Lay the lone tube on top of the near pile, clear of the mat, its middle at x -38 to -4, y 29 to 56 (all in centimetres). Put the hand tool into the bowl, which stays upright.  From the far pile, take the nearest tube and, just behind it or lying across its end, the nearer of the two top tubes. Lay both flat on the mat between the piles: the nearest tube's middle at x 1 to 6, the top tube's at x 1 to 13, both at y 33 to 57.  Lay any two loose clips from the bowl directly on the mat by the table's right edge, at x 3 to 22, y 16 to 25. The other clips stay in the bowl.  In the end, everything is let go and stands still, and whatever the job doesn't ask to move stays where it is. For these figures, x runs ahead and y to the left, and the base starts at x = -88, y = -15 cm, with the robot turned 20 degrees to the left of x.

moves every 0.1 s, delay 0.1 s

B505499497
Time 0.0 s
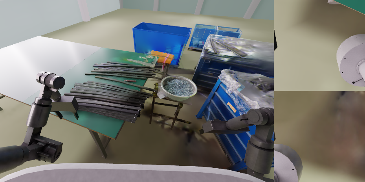C543 R608668336502595532600499497094e622654269 L393666359497600502600503500094e387639303 E500543

R503501500 B509497492
R503501500 B514496489
R502501499 B517495487
R502501499 B518494486
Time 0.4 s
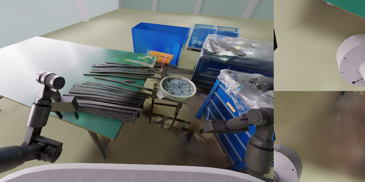C543 R609664337502595532600499497094e622651269 L394663361497600502600503499094e387636305 E500543

R502501500 B518494486
B518494485
B519494485
B519494485
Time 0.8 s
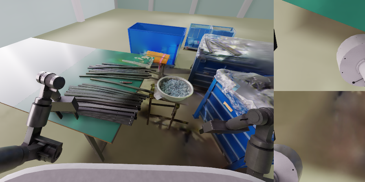C543 R610664337502595532600499496094e623651270 L395662362497600502600503499094e388636306 E500543

B519494486
B518494486
B518494486
B518494485
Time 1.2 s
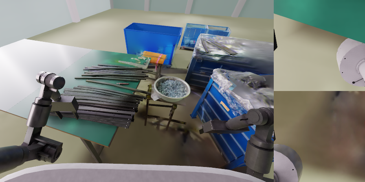C542 R610662341502595532600499497094e624649274 L395660364497600502600503499094e389634308 E500543

B518494485
B519494485
B519494485
B519494485
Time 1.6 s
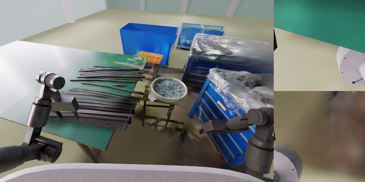C543 R611664338502595532600499498094e625651271 L396663360497600502600503500094e390636304 E500543

B518494485
B518494485
B518494485
B518494485
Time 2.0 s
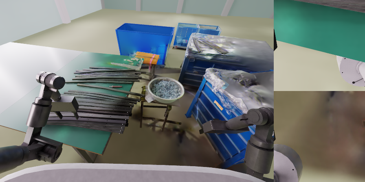C543 R610661339502595532600499497094e623647272 L395659362497600502600503499094e388632306 E500543

B519494485
B519494486
B519494486
B518494486
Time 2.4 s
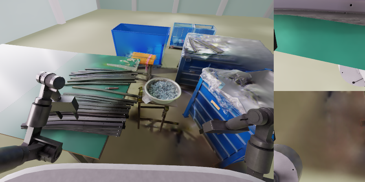C543 R610664337502595532600499496094e623650269 L395662361497600502600503499094e388635305 E500543

B518495485
B518495485
B518495485
B519494485
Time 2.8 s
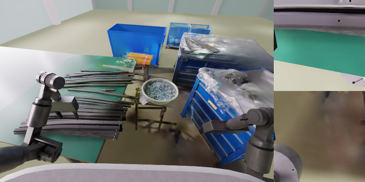C544 R608669336502595532600499496094e620656268 L393668362497600502600503498094e386641306 E500543

B519494485
B519494485
B519494486
B518494486
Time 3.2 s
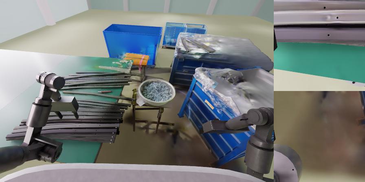C543 R610665341502595532600499498094e624651274 L395663362497600502600503500094e389636306 E500543

B518494486
B518494485
B518494485
B519495485
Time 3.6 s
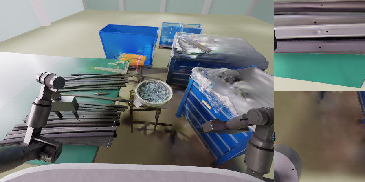C543 R609664339502595532600499497094e623651272 L394663361497600502600503500094e388636305 E500543

B519495485
B519495486
B519494486
B518494485
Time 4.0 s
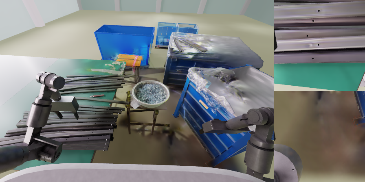C543 R609669338502595532600499497094e623656271 L394668360497600502600503500094e388641304 E500543

B518494485
B518494485
B518494485
B519494486
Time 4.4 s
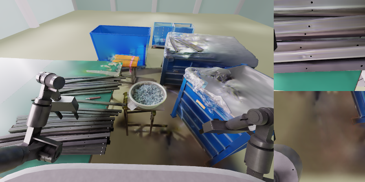C543 R611662339502595532600499496094e623649271 L396661365497600502600503498094e389634309 E500543

B519495485
B519495485
B519495485
B518494485
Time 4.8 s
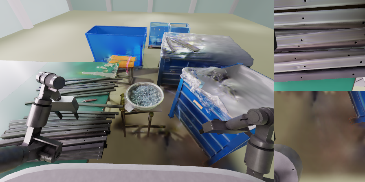C543 R608665336503595532600499495094e620651269 L393663364497600502600503497094e385636308 E500543

B518494485
B518494486
B519494486
B519495485
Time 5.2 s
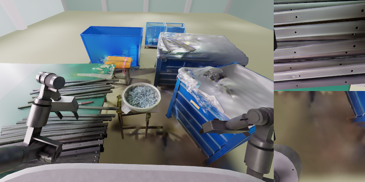C544 R608665341502595532600499497094e622651273 L393663363497600502600503500094e387636307 E500543

B519495485
B519495485
B518494485
B518494485
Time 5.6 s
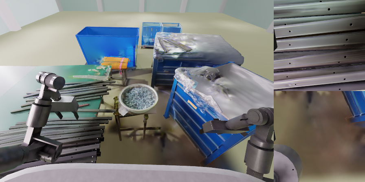C543 R609664337502595532600499496094e622650269 L395662362497600502600503498094e387635306 E500543

B518494486
B519495486
B519495485
B519495485
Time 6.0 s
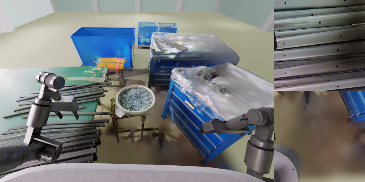C543 R610664339502595532600499495094e623650271 L395662365497600502600503498094e388635309 E500543

B519494485
B519494485
B518494486
B518495485
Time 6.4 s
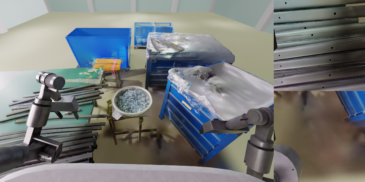C543 R608665337502595532600499496094e621651270 L393663363497600502600503498094e386636307 E500543

B518495485
B519495485
B519495485
B519494485
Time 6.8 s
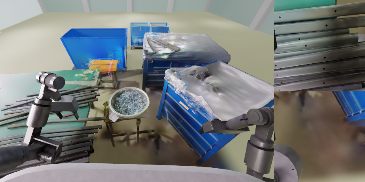C543 R611663338502595532600499497094e625650270 L397662362497600502600503499094e390635305 E500543

B519494486
B519494486
B519495486
B518495485
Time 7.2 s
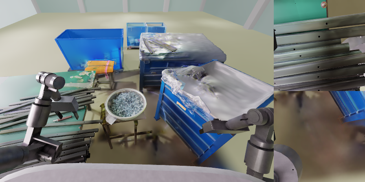C543 R609665337502595532600499497094e622652269 L394663360497600502600503499094e387637304 E500543

B518495485
B518495485
B519495485
B519495485
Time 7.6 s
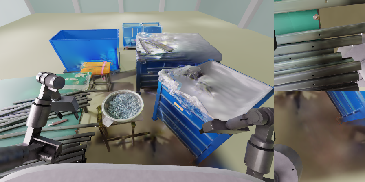C543 R611663339502595532600499498094e625650272 L395662360497600502600503501094e389635303 E500543

B519494485
B519494486
B518494485
B518495485
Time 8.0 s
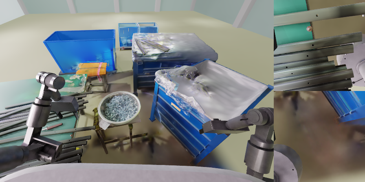C543 R609662337502595532600499496094e622648270 L394660362497600502600503498094e387633306 E500543

B518495485
B519495485
B519495486
B519495486
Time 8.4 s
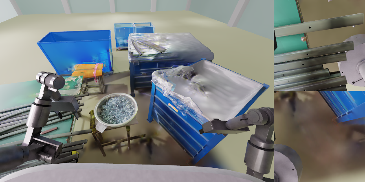C542 R603664342502595532600499498094e617650275 L388662363497600502600503501094e382635306 E500543

B519495485
B519495485
B519495485
B518495485
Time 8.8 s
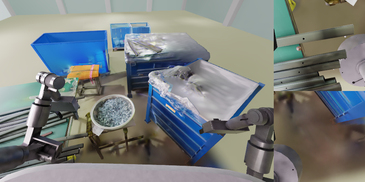C543 R609665337502595532600499497094e623652270 L394664360497600502600503500094e388637303 E500543

B518495485
B518494486
B519494486
B519494486
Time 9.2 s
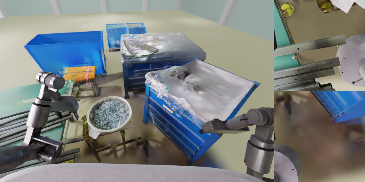C543 R609666336502595532600499497094e622652269 L394664360497600502600503499094e387637304 E500543

B519495485
B519495485
B519495485
B518495485
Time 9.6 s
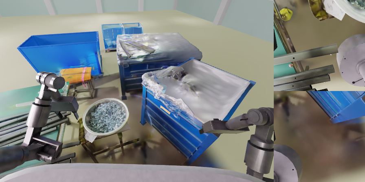C543 R610666338502595532600499497094e623652271 L395664361497600502600503499094e388637305 E500543

B518495485
B518495485
B519495485
B519495486
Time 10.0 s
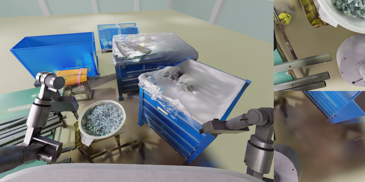C543 R610665337502595532600499497094e624652270 L395664361497600502600503499094e389637305 E500543

B519495486
B519495486
B514496489
B509498493
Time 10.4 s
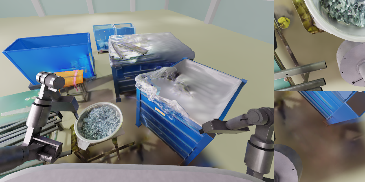C543 R611665337502595532600499496094e623651270 L396663362497600502600503499094e388636305 E500543

hold
hold
hold
hold
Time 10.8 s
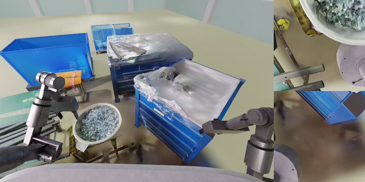C543 R608665337502595532600499497094e622651269 L393663359497600502600503500094e386636303 E500543

L495502495500496500460
L489503490500493500460
L477507480500486500469
L467510471500478500485
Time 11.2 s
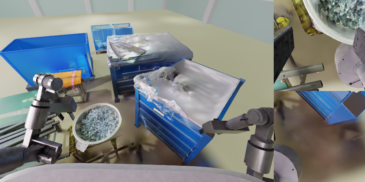C543 R608665337502595532600499497094e622651269 L390664357498600502600502508053e386638300 E500543

L461512465500474499495
L457513461500472499500
L456514460500471500500
L456514460500471500500
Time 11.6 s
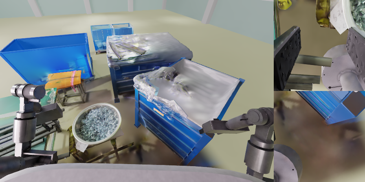C543 R608665337502595532600499497094e622651270 L372669342498600502588501547044e382645289 E500543

L456513460500472499500
L456513460500472499500
L456513461500471499500
L456513461500471500500e500506484
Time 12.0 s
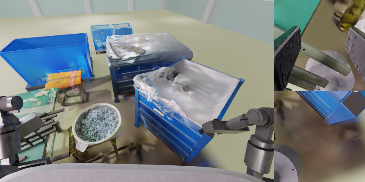C543 R608665337502595532600499497094e622651270 L352675325499600501559500580044e379650278 E500543

L456513461500471500500e501504487
L456513460500471499500
L457513460500471499500
L456513461500471500500
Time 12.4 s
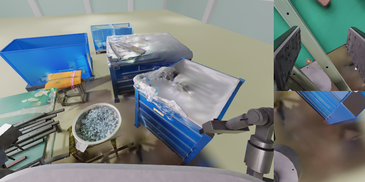C543 R608665337502595532600499497094e622651270 L330681306499600501513500599044e376651270 E500543

L456513461500471500500
L456512461500471499500e487495499
L468516472500480499500e494497500
L481520484500488500500
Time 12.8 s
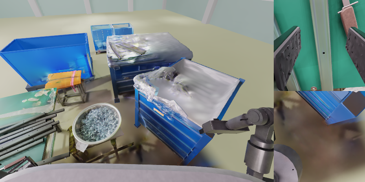C543 R608665337502595532600499497094e622651270 L311687290499600500474500596044e372651267 E500543

L491520492500494500500
L498517498
L501509500
L501502500
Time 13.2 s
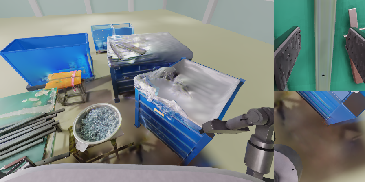C543 R608665337502595532600499497094e622651270 L309693289499600500469500595044e372652266 E500543

hold
hold
L496508501500500500491
L493515501500499500491
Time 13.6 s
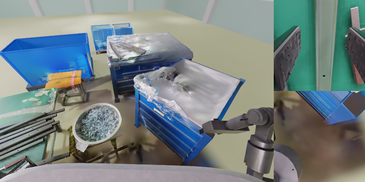C543 R608665337502595532600499497094e622651270 L309694289500600500469500595041e373652266 E500543

L495520500
L497523500
L500517499
L500510500
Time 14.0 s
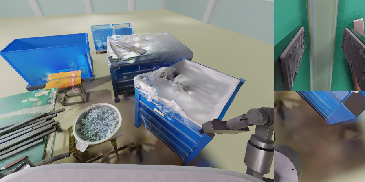C543 R608665337502595532600499497094e622651270 L307703290499600500468500595036e374653264 E500543

L500505500
hold
hold
hold
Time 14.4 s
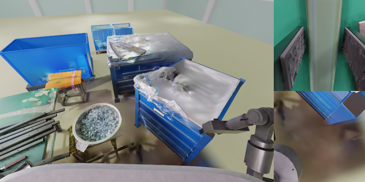C543 R608665337502595532600499497094e622651270 L307704290499600500468500595036e374653263 E500543

L500500500500500500475
L500500500500500500475
L500500500500500500484
L500500500500500500483
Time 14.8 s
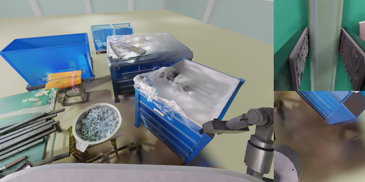C543 R608665337502595532600499497094e622651270 L307705290499600500468500595028e374653263 E500543

L500500500500500500483
L500494500
L500488500
L500478498
L499469496
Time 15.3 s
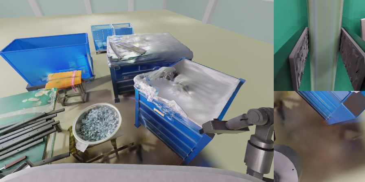C543 R608665337502595532600499497094e622651269 L308700289500600500468500595028e373653263 E500543

L499475482500499501490
L500485468500498500490
L500494459499497500490
L499499455499497500490
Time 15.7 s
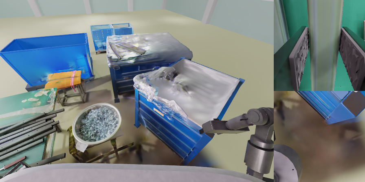C543 R608665337502595532600499497094e622651270 L307692278499600500465500594028e371653260 E500543

L500500453500497500490
L500500454500496500490
L500508465500497500490
L499514476
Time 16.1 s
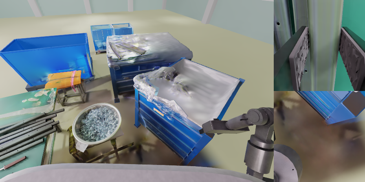C543 R608665337502595532600499497094e622651270 L307693259500600500460500592028e372655251 E500543

L500514488e508503498
L501514496e508502505
L500511500
L500507500
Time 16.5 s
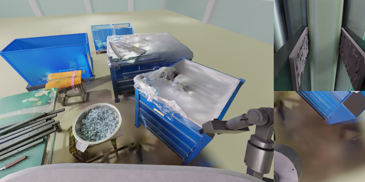C543 R608665337502595532600499497094e622651270 L307699255500600500461500592028e374656248 E500543

L500503500
hold
hold
hold
L500500500500499500514
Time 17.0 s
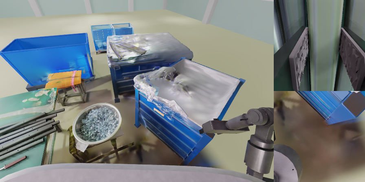C543 R608665337502595532600499497094e622651270 L307700256500600500461500592028e375656248 E500543

L500500500500499500511
hold
hold
hold
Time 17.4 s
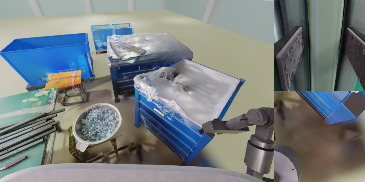C543 R608665337502595532600499497094e622651270 L307700255500600499461500592039e375656248 E500543

hold
L500493500
L500486500
L501473508
L502463516
L503476537500496500500
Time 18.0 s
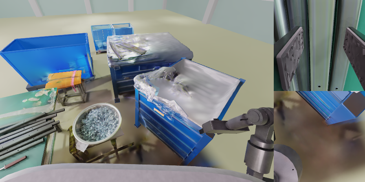C543 R608665337502595532600499497094e622651270 L308689259500600500460500592039e372654254 E500543

L506491554500492500500
L508497560500493500500e512490550
L508499560500494500500e514488549
L508498562501494500500
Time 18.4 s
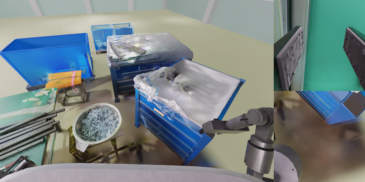C543 R608665337502595532600499497094e622651269 L310687279499600499451501587039e373650269 E500543

L508498560500494500500
L507507549500495500500
L505515537501496500500
L503517518
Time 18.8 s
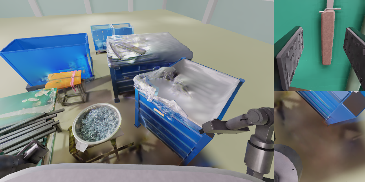C543 R608665337502595532600499497094e622651269 L314690304499600500443500582039e378646283 E500543

L501516505
L501509501
hold
hold
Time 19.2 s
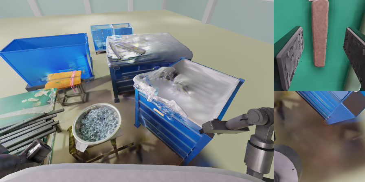C543 R608665337502595532600499497094e622651270 L314694306499600500443500582039e381646284 E500543

hold
L502508500
L504515500
L504520499
L503524499
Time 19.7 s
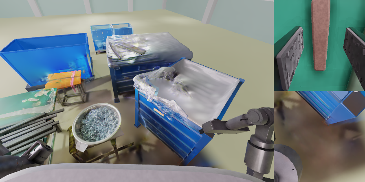C543 R608665337502595532600499497094e622651270 L315699306499600500443499582039e383647282 E500543

L502518499
L501511500
L500505500
hold
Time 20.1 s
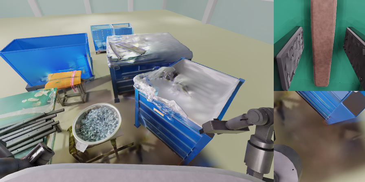C543 R608665337502595532600499497094e622651270 L315704306499600500443499582039e385649281 E500543

hold
hold
L500500500500500500470
L500500500500500500470
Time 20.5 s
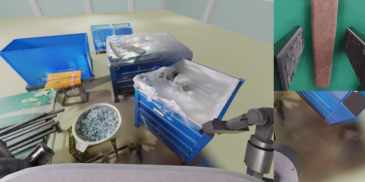C543 R608665337502595532600499497094e622651270 L315704306499600500443500582030e385649281 E500543

L500500501500500500488
L500500500500500500488
L500500500500500500488
L500493501
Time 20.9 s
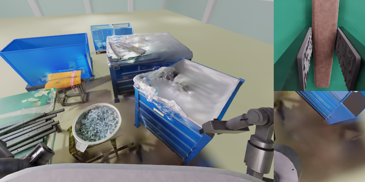C543 R608665337502595532600499497094e622651270 L315704306499600500443500582021e385649281 E500543

L500486500
L501473500
L502462502
L510465509500503500490
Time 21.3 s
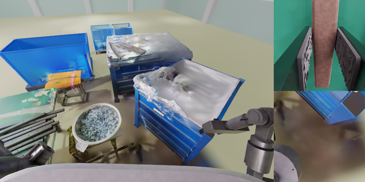C543 R608665337502595532600499497094e622651270 L316694305500600500442500582021e384647283 E500543

L518470516500505500490
L527483523500517502490
L533494528501528503490
L540500532501529502490
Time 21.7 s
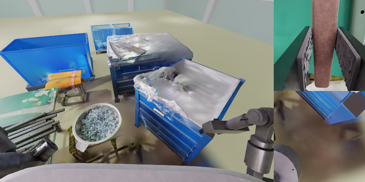C543 R608665337502595532600499497094e622651270 L325685314497600501459498591021e387646287 E500543

L544501535500528502490
L546501536500528502490
L545501536501528502490
L545501536501528502490
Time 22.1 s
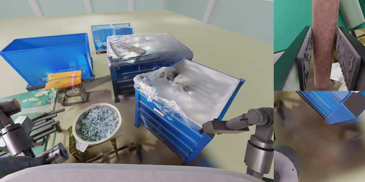C543 R608665337502595532600499497094e622651269 L347686330495600503508497600021e399648286 E500543

L545501537500528502490
L545501536500528502490
L545501536501528502490
L545501536501528502490
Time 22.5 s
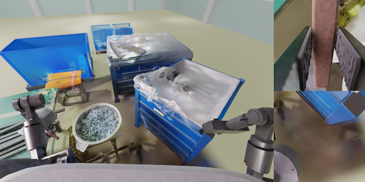C543 R608665337502595532600499497094e622651270 L364686344493600506545497589021e405648286 E500543

L545501536501528502490
L545501537501528502490
L545500537500528502490e494496510
L541500533500525502490e489495511
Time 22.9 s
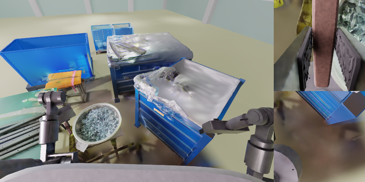C543 R608665337502595532600499497094e622651269 L388687361495599510582498557021e408647289 E500543

L535500529501523503490
L524500520501516502490
L514500512500509500490
L506500506500504500490
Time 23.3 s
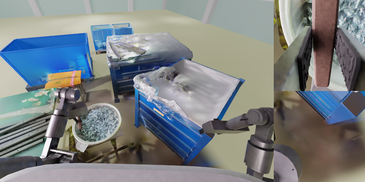C543 R608665337502595532600499497094e622651269 L398688369495599512593500536021e406645292 E500543

L502499502e493500501
Le493501500
hold
hold
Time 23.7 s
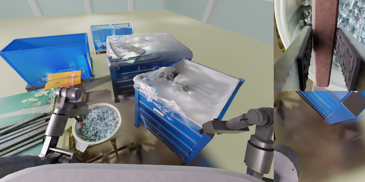C543 R608665337502595532600499497094e622651270 L399687371495599512594500534021e405645293 E500543

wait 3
L501507498
L502514498
L505529495
L507542493
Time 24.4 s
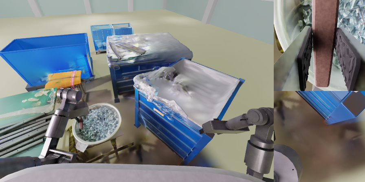C543 R608665337502595532600499497094e622651270 L400691371495599513594500534021e405646291 E500543

L507546492e491513478
L507545492e489512480
L503538495
L501532497
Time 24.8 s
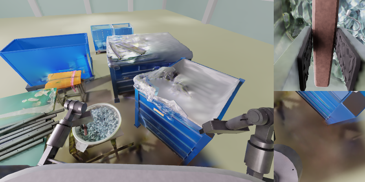C543 R608665337502595532600499497094e622651270 L403710367495599513594500534021e403651283 E500543

L500523498
L500514500
L500509500
L500507500e491501498
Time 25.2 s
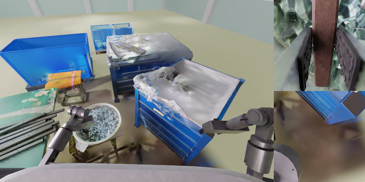C543 R608665337502595532600499497094e622651270 L403720366495599512594500534021e402652280 E500543

L500504500e491501499
hold
hold
hold
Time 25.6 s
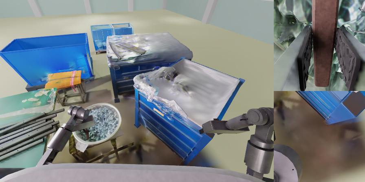C543 R608665337502595532600499497094e622651270 L403720367495599512594500534021e400652281 E500543

L500500500500500500516
L500500500500500500516
L500500500500500500506
hold
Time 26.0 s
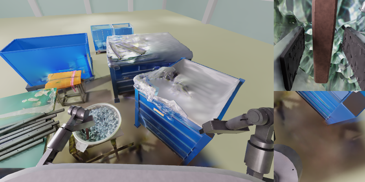C543 R608665337502595532600499497094e622651270 L403720367495599512594500534036e400652281 E500543

hold
hold
L500494500
L499488500
L504479504500498500500
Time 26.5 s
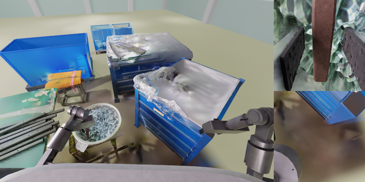C543 R608665337502595532600499497094e622651270 L403719367495599513594500534036e400652281 E500543

L509471509500496500500
L519479520497485498500
L528490529495475496500e523473543
L535491534495474495500e521466547
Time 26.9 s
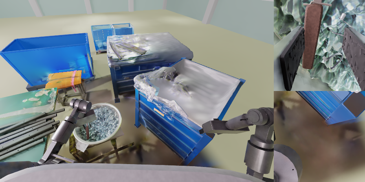C543 R608665337502595532600499497094e622651269 L410711374495600507583500555036e407645292 E500543

L535492536495474495500
L526502527497482497500
L516512517498490498500
L507515507499495499500e493490511
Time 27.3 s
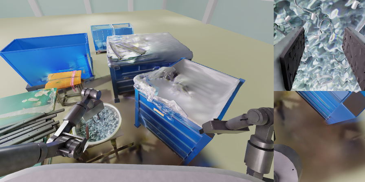C543 R608665337502595532600499497094e622651269 L421711385499600501565500576036e414633306 E500543

L501513503e489498504
L498508500
hold
hold
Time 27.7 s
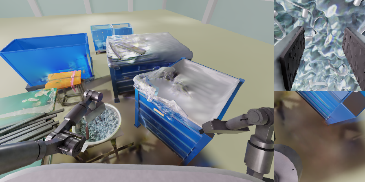C543 R608665337502595532600499497094e622651269 L422715386500600500563500577036e412632308 E500543

hold
hold
L500505498499500500491
L501510497499500500491
L501512498
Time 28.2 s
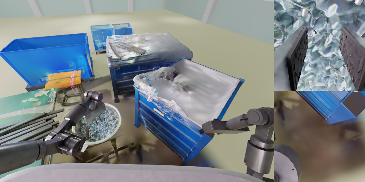C543 R608665337502595532600499497094e622651269 L422717385500600500563500577029e412632309 E500543

L500514499
L500511499e491500502
L500507499e490500502
L499504500
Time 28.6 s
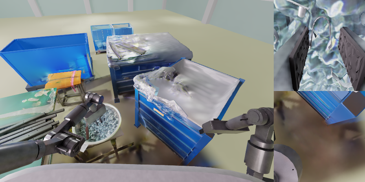C543 R608665337502595532600499497094e622651269 L423721385500600500563500577028e410632309 E500543

hold
hold
hold
hold
L500500500500500500481
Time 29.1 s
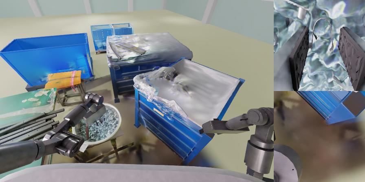C543 R608665337502595532600499497094e622651269 L422722385500600500563500577028e409632309 E500543

L500500500500500500481
L500500500500500500491
L500500500500500500491
L500500500500500500491
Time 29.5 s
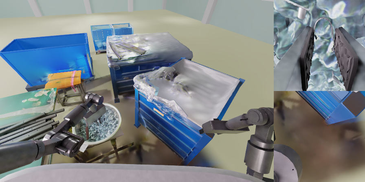C543 R608665337502595532600499497094e622651269 L422722385500600500563500577019e409632309 E500543

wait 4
L500493500
L500486500
L499473499
L498462499
L490462492500501500490e486506495
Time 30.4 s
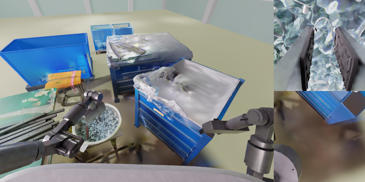C543 R608665337502595532600499497094e622651269 L422711385500600500563500577019e408633307 E500543

L483463486e480510492
L470473475500504500490
L461480467500507500490
L457485462499506500490
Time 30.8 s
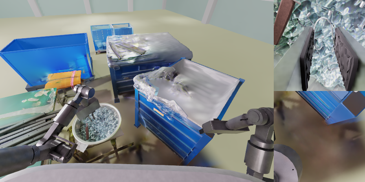C543 R608665337502595532600499497094e622651269 L413698378500600501567499574019e400637303 E500543

L456487463499506500490
L455488462500506500490
L456487463500506500490
L455489463499506501490
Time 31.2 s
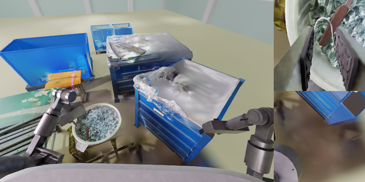C543 R608665337502595532600499497094e622651270 L394692362501600500574499567019e386644292 E500543

L454491464500506500490
L452496465500505500490
L451500465500505501490
L452502465500505500490
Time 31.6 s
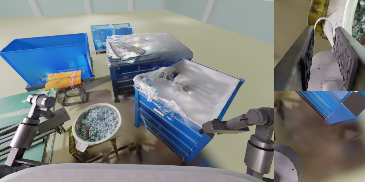C543 R608665337502595532600499497094e622651270 L370689346500600501581500559019e370647279 E500543

L451503466499505500490e473502467
L451503467499505500490e476500468
L453504467500505500490
L462509473500504501490
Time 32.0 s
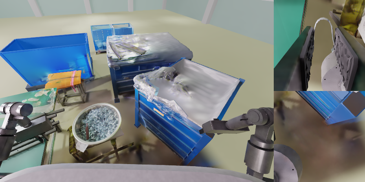C543 R608665337502595532600499497094e622651270 L349690331501600500586500552019e358647266 E500543

L471513480500503501490
L483521488
L491529494
L496524497e509506493
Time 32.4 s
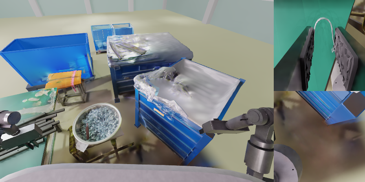C543 R608665337502595532600499497094e622651269 L340699326499600500587501550019e353647256 E500543

L499518498e509505497
L500513500
L500508500
L500504500
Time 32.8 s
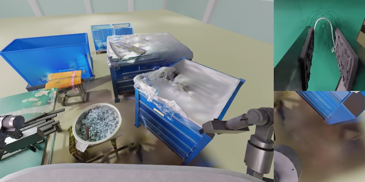C543 R608665337502595532600499497094e622651270 L340704326499600500587501550019e355649254 E500543

hold
hold
hold
L500500499500500500518
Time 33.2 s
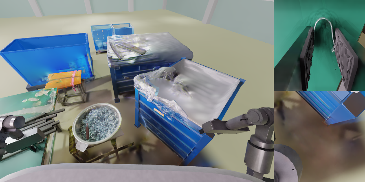C543 R608665337502595532600499497094e622651270 L340705326499600500587501550019e355649254 E500543

L500500500500500500518
L500500500500500499506
hold
hold
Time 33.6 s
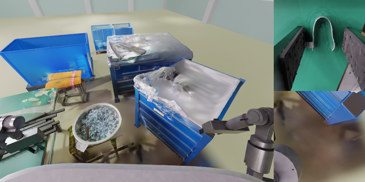C543 R608665337502595532600499497094e622651270 L340705326500600500587500549036e355649254 E500543

hold
L500493500
L500486500
L506472505
L512461510
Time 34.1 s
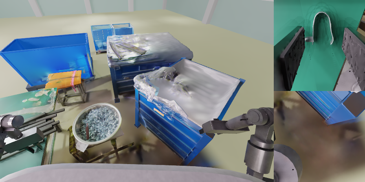C543 R608665337502595532600499497094e622651270 L341699326500600499587500550036e357649257 E500543

L526476520500489500500
L538494529500478500500
L547502534500478500500e552509538
L550503536500480500500e555506537
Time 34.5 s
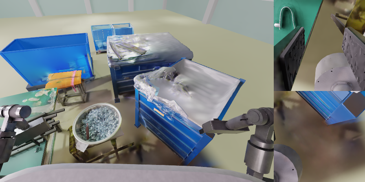C543 R608665337502595532600499497094e622651269 L353693335499600499574501567036e365649268 E500543

L551504536501480499500
L550504536501480499500
L550503536500480500500
L550503536500479500500
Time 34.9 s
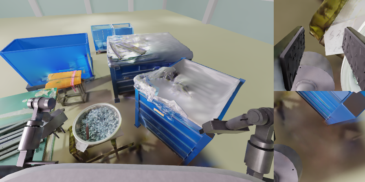C543 R608665337502595532600499497094e622651269 L374695349499600499548501588036e387650282 E500543

L550503536500479499500
L550503535500480499500
L549504534500479500500
L547505533500477500500
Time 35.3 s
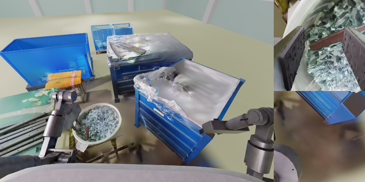C543 R608665337502595532600499497094e622651269 L396697364500600499516501599036e405645293 E500543

L536514526501485499500e515489513
L525522518501494499500e499496506
L512532508
L505538503
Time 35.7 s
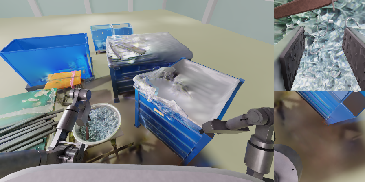C543 R608665337502595532600499497094e622651269 L410704374501600501497499600036e413640298 E500543

L502529501
L500519499e488503499
L500509499e488502500
L499503499
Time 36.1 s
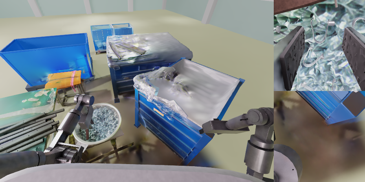C543 R608665337502595532600499497094e622651270 L411715375501600501497499600036e410641297 E500543

hold
hold
hold
L500505499499500500491
L500510497499501501491
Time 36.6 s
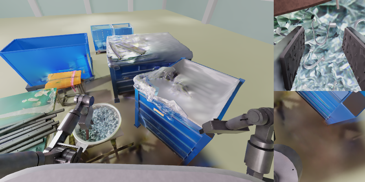C543 R608665337502595532600499497094e622651269 L411716374501600500497500600033e410642297 E500543

L500514497
L501516498
L500512499e489502499
L500508500e487502500
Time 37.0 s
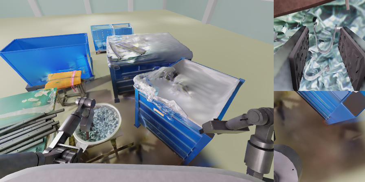C543 R608665337502595532600499497094e622651269 L412721374500600500498500600028e409642296 E500543

L499504499
hold
hold
hold
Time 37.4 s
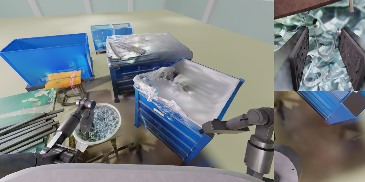C543 R608665337502595532600499497094e622651269 L411723374500600500498500600028e406643296 E500543

L500500500500500500481
L500500500500500500481
L500500500500500500491
L500500500500500500491
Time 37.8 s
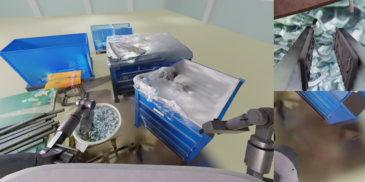C543 R608665337502595532600499497094e622651269 L411723374500600500498500600019e406643296 E500543

L500500500500500500491
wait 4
L500494500
L500487500
L500473499
L499462499
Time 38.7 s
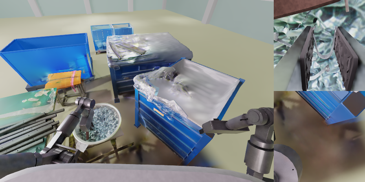C543 R608665337502595532600499497094e622651269 L411719373500600500498500600019e406643296 E500543

L492461494500503500490e488500500
L485462489500505500490e481503498
L472468479500515500490
L462474471500525500490
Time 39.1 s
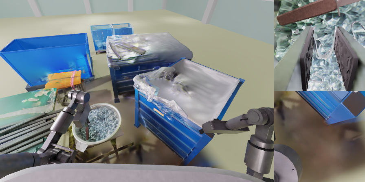C543 R608665337502595532600499497094e622651269 L405700369500600500511500599019e398643295 E500543

L457478468500526500490
L456480467500524500490
L454484467500521500490
L452488466500520500490
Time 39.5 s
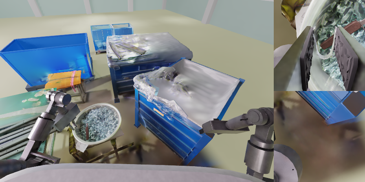C543 R608665337502595532600499497094e622651270 L386691355500600500547499588019e380646286 E500543

L450494467500517500490
L450498467500514500490
L450501467500513501490e467500468
L450503468500512501490e470499467
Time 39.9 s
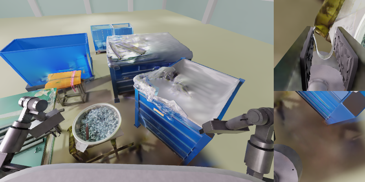C543 R608665337502595532600499497094e622651270 L363689341500600500568500574019e361646273 E500543

L451503468499512500490
L450503468499512500490
L451503468500512500490
L452503468500512500490
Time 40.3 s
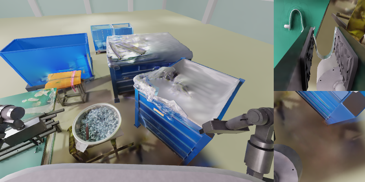C543 R608665337502595532600499497094e622651270 L342691328501600500581500559019e348643259 E500543

L461508475500509501490e484494472
L471513481500507501490e493498479
L484522489500503500490
L493529495
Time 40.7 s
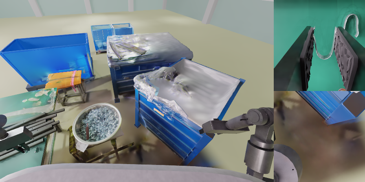C543 R608665337502595532600499497094e622651270 L329696320500600500587500550019e342641249 E500543

L496523498
L498517498
L500512499
L500509499
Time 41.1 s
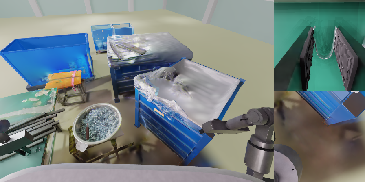C543 R608665337502595532600499497094e622651270 L327704320500600500586500550019e343642246 E500543

L500504500
hold
hold
hold
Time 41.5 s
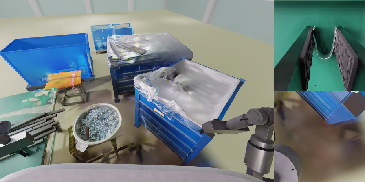C543 R608665337502595532600499497094e622651270 L327705320500600500586500550019e343643246 E500543

L500500500500500500514
L500500500500500500512
hold
hold
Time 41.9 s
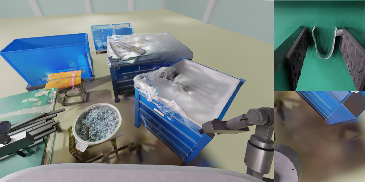C543 R608665337502595532600499497094e622651270 L327705320500600500586500550031e343643246 E500543

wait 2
L500494500
L500487500
L498473500
L495461500
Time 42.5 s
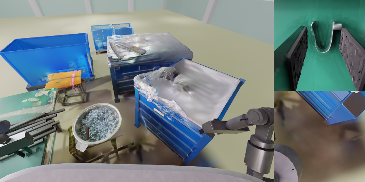C543 R608665337502595532600499497094e622651270 L328702319500600500587500550031e342642246 E500543

L485467500500491500500
L477476499500483500500
L472485498500476500500e503500514
L468492497500471500500e506501516
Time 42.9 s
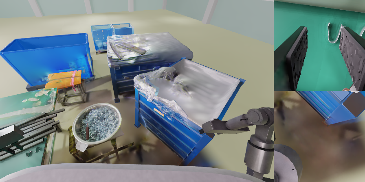C543 R608665337502595532600499497094e622651270 L320689319500600500576500565031e339639251 E500543

L465493498500471500500
L463493497500471500500
L463494497500470500500
L462494497500470500500
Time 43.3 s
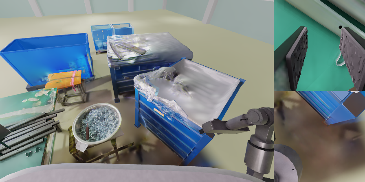C543 R608665337502595532600499497094e622651270 L305687317500600499539501592031e340638257 E500543

L462493497500471500500
L462493497500471500500
L462493497500471501500
L462493497501471501500
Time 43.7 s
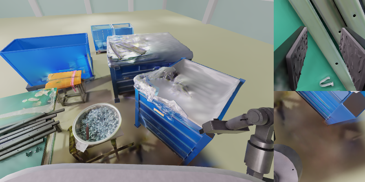C543 R608665337502595532600499497094e622651270 L288684316500600498494502600031e336632264 E500543

L463494497501471500500
L464493497500471500500
L473502498500479500500
L481513499500487500500
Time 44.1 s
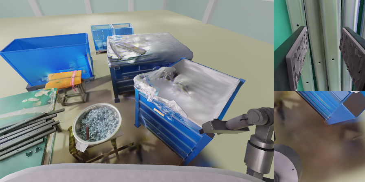C543 R608665337502595532600499497094e622651270 L273682315500600499453501588031e332625270 E500543

L491515499500494500500
L498514500
L500508500
hold
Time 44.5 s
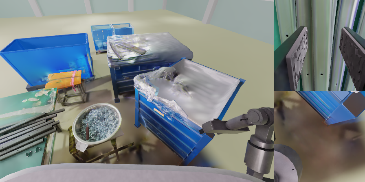C543 R608665337502595532600499497094e622651270 L269687315500600500445500583031e331623271 E500543

hold
hold
L501506501500500500512
L501511500500499500512
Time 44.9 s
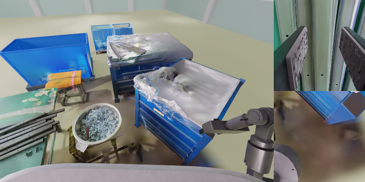C543 R608665337502595532600499497094e622651270 L269688315500600500445500583035e331624271 E500543

L501518500
L501524500500498500500
L501522500
L500517500
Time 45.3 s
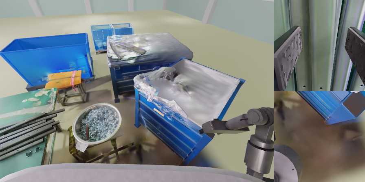C543 R608665337502595532600499497094e622651270 L269696315500600500444500583043e332625271 E500543

L500511500
L500508500
L500504500
hold
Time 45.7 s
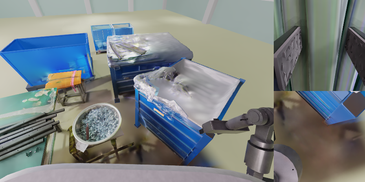C543 R608665337502595532600499497094e622651270 L269700315500600500443500582043e333626271 E500543

hold
hold
L500500500500500500468
L500500500500500500468
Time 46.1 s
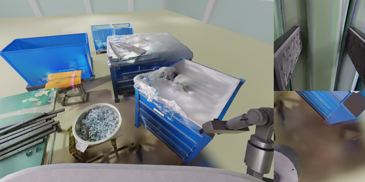C543 R608665337502595532600499497094e622651270 L269701315500600500443500582036e333626271 E500543

L500500500500500500483
L500500500500500500483
L500500500500500500483
L500494500
L500487500
L507480495501501501490
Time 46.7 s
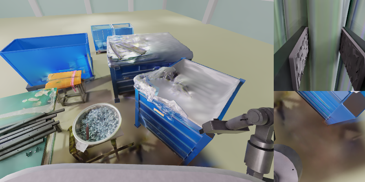C543 R608665337502595532600499497094e622651269 L270699314500600499444501583028e334628270 E500543

L513475489501502501490
L526486481500505500490
L536499472500506500490
L539503470500506500490
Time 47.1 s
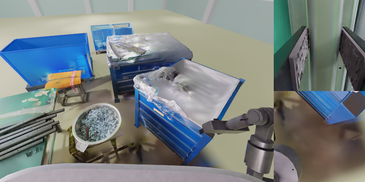C543 R608665337502595532600499497094e622651270 L277692309499600501448498585028e338633264 E500543

L539503469499506500490
L535504472499507500490
L532506474500506500490
L521517484500503499490
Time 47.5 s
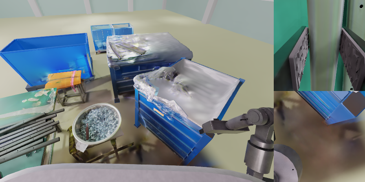C543 R608665337502595532600499497094e622651270 L293693297499600501457499590028e349644253 E500543

L510527492
L503522497
L501517499
L500511500
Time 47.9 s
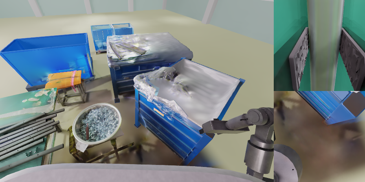C543 R608665337502595532600499497094e622651270 L298702292500600500458500591028e354648247 E500543

L500508500
L500504500
hold
hold
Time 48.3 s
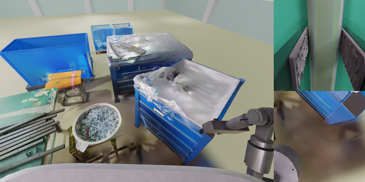C543 R608665337502595532600499497094e622651270 L298705293500600500458500591028e355649247 E500543

hold
L500500500500500500514
L500500500500500500506
hold
hold
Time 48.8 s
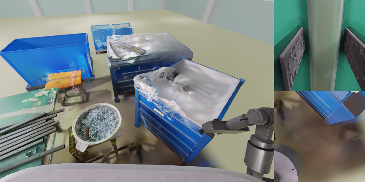C543 R608665337502595532600499497094e622651270 L298705293500600500458500591035e355649247 E500543

hold
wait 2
L500494500
L500488500
L494475499
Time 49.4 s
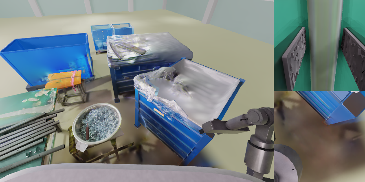C543 R608665337502595532600499497094e622651269 L298704293500600500458500591034e354648247 E500543

L489464497
L469474492500497501500
L452487488500494501500
L446493486500493500500
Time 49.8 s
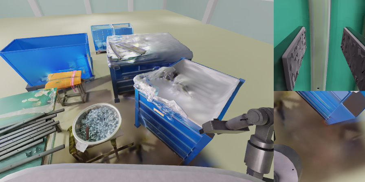C543 R608665337502595532600499497094e622651269 L285692289500600499454500589034e344641249 E500543

L445495486500493500500
L446495486500494500500
L445494486500494500500
L445494486500494501500
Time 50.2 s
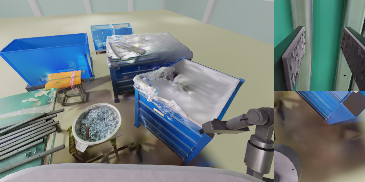C543 R608665337502595532600499497094e622651270 L261691283500600499445501584034e329628251 E500543

L446494486500494501500
L458504489500495500500
L469512493500496500500
L485515497
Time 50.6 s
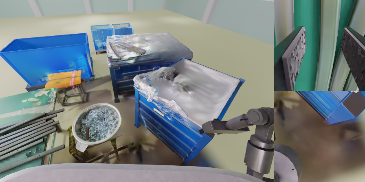C543 R608665337502595532600499497094e622651270 L244692279500600499440500580034e318615254 E500543

L496512500
L500507501
hold
hold
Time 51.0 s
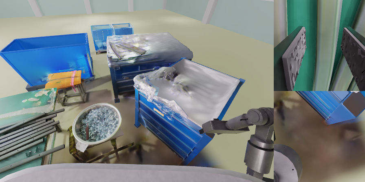C543 R608665337502595532600499497094e622651270 L242696278499600499439500579034e316610257 E500543

hold
L496506499
L492512498500501500500
L494513500
L498513500
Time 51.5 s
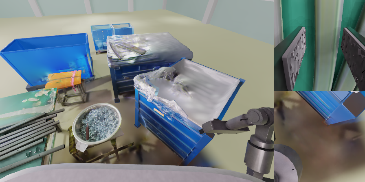C543 R608665337502595532600499497094e622651270 L240700278500600499440501580034e315607259 E500543

L502510502e501502502
L505508504
L513506507500502500500
L520503510500503500500
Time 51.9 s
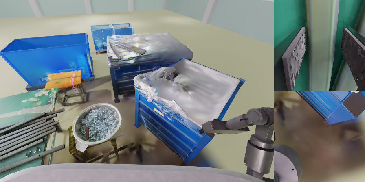C543 R608665337502595532600499497094e622651270 L241703280499600500440499580034e315607260 E500543

L524503510500503500500
L524503510500503500500
L520503508
L516502507500502500500e513515502
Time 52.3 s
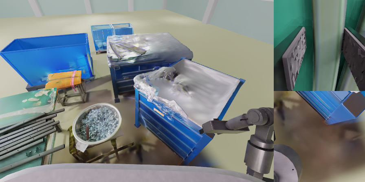C543 R608665337502595532600499497094e622651270 L250704285499600500444499583034e323620255 E500543

L509501504e507508504
L503502501
hold
hold
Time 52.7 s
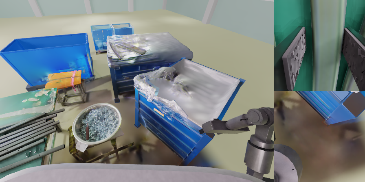C543 R608665337502595532600499497094e622651270 L253704286498600500445499583034e326624255 E500543

hold
L500500500500500500477
L500500500500500500477
L500500499500500500483
L500500500500500500483
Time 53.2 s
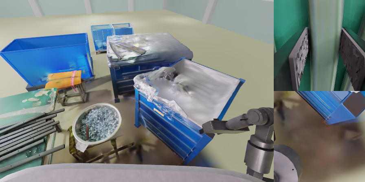C543 R608665337502595532600499497094e622651270 L253704286498600500445499583028e326624255 E500543

L500500500500500500483
L500493500
L500487500
L501477499499500499490
L503467499
L517474495500501500490
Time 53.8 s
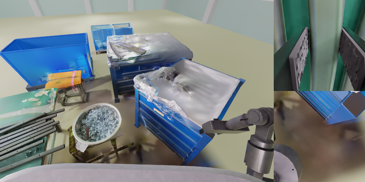C543 R608665337502595532600499497094e622651269 L255698285500600499445501584028e326625254 E500543

L530484490500503500490
L541495485500503499490
L545500485500504500490
L546502484500504500490
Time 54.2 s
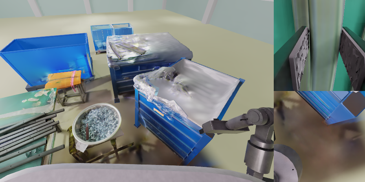C543 R608665337502595532600499497094e622651270 L268690282499600500449500586028e334633248 E500543

L547503484500504499490
L541505487500504500490
L535509488499503500490
L521519492
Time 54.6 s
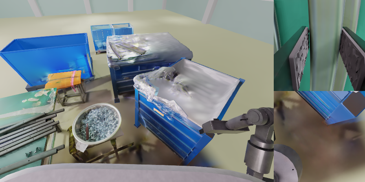C543 R608665337502595532600499497094e622651270 L286692276500600500455500589028e347644241 E500543

L509527497
L503523499
L501516499
L500511500
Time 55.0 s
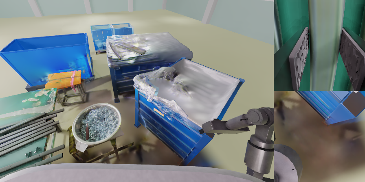C543 R608665337502595532600499497094e622651270 L291701274501600499455501589028e353648238 E500543

L500508500e505503503
L500504500
hold
hold
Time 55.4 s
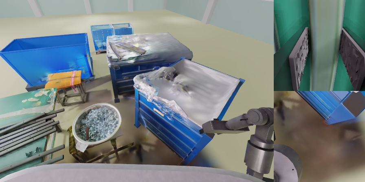C543 R608665337502595532600499497094e622651270 L291704273500600498455502590028e354649238 E500543

hold
L500500500500500500514
L500500500500500500510
hold
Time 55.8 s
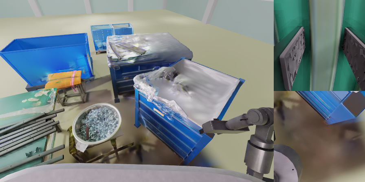C543 R608665337502595532600499497094e622651270 L290704273500600498455502590039e354649238 E500543

hold
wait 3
L500493499
L500485500
L501469502
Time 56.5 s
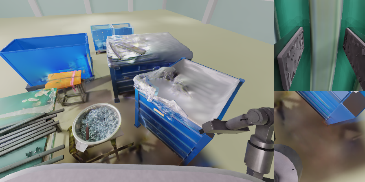C543 R608665337502595532600499497094e622651270 L290702273500600499456501590038e353648239 E500543

L502455504
L505449516
L509448526501501500500
L510453528
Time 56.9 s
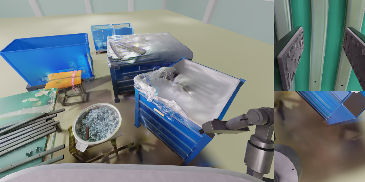C543 R608665337502595532600499497094e622651269 L293680279500600499456501590038e347644246 E500543

L510458527501502501500
L507471520
L503483512
L502492505
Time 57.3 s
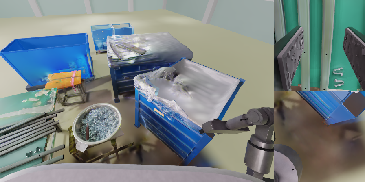C543 R608665337502595532600499497094e622651269 L297667288500600500458500591038e343640255 E500543

L500498501
hold
hold
hold
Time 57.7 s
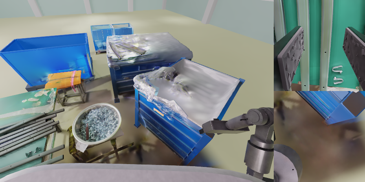C543 R608665337502595532600499497094e622651270 L296667288499600500458500591038e343639256 E500543

hold
hold
hold
hold
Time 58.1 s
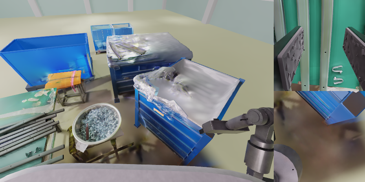C543 R608665337502595532600499497094e622651270 L296667288499600500458500591038e343639256 E500543

hold
hold
hold
hold
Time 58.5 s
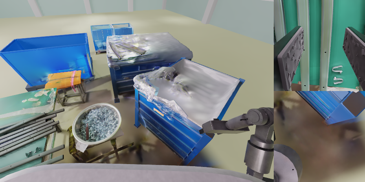C543 R608665337502595532600499497094e622651270 L296667288499600500457500591038e343639256 E500543

hold
hold
hold
hold
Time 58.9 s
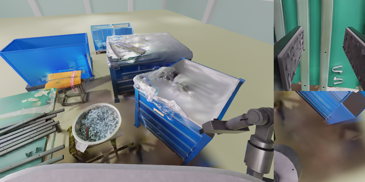C543 R608665337502595532600499497094e622651270 L296667288499600500457500591038e343639256 E500543

done
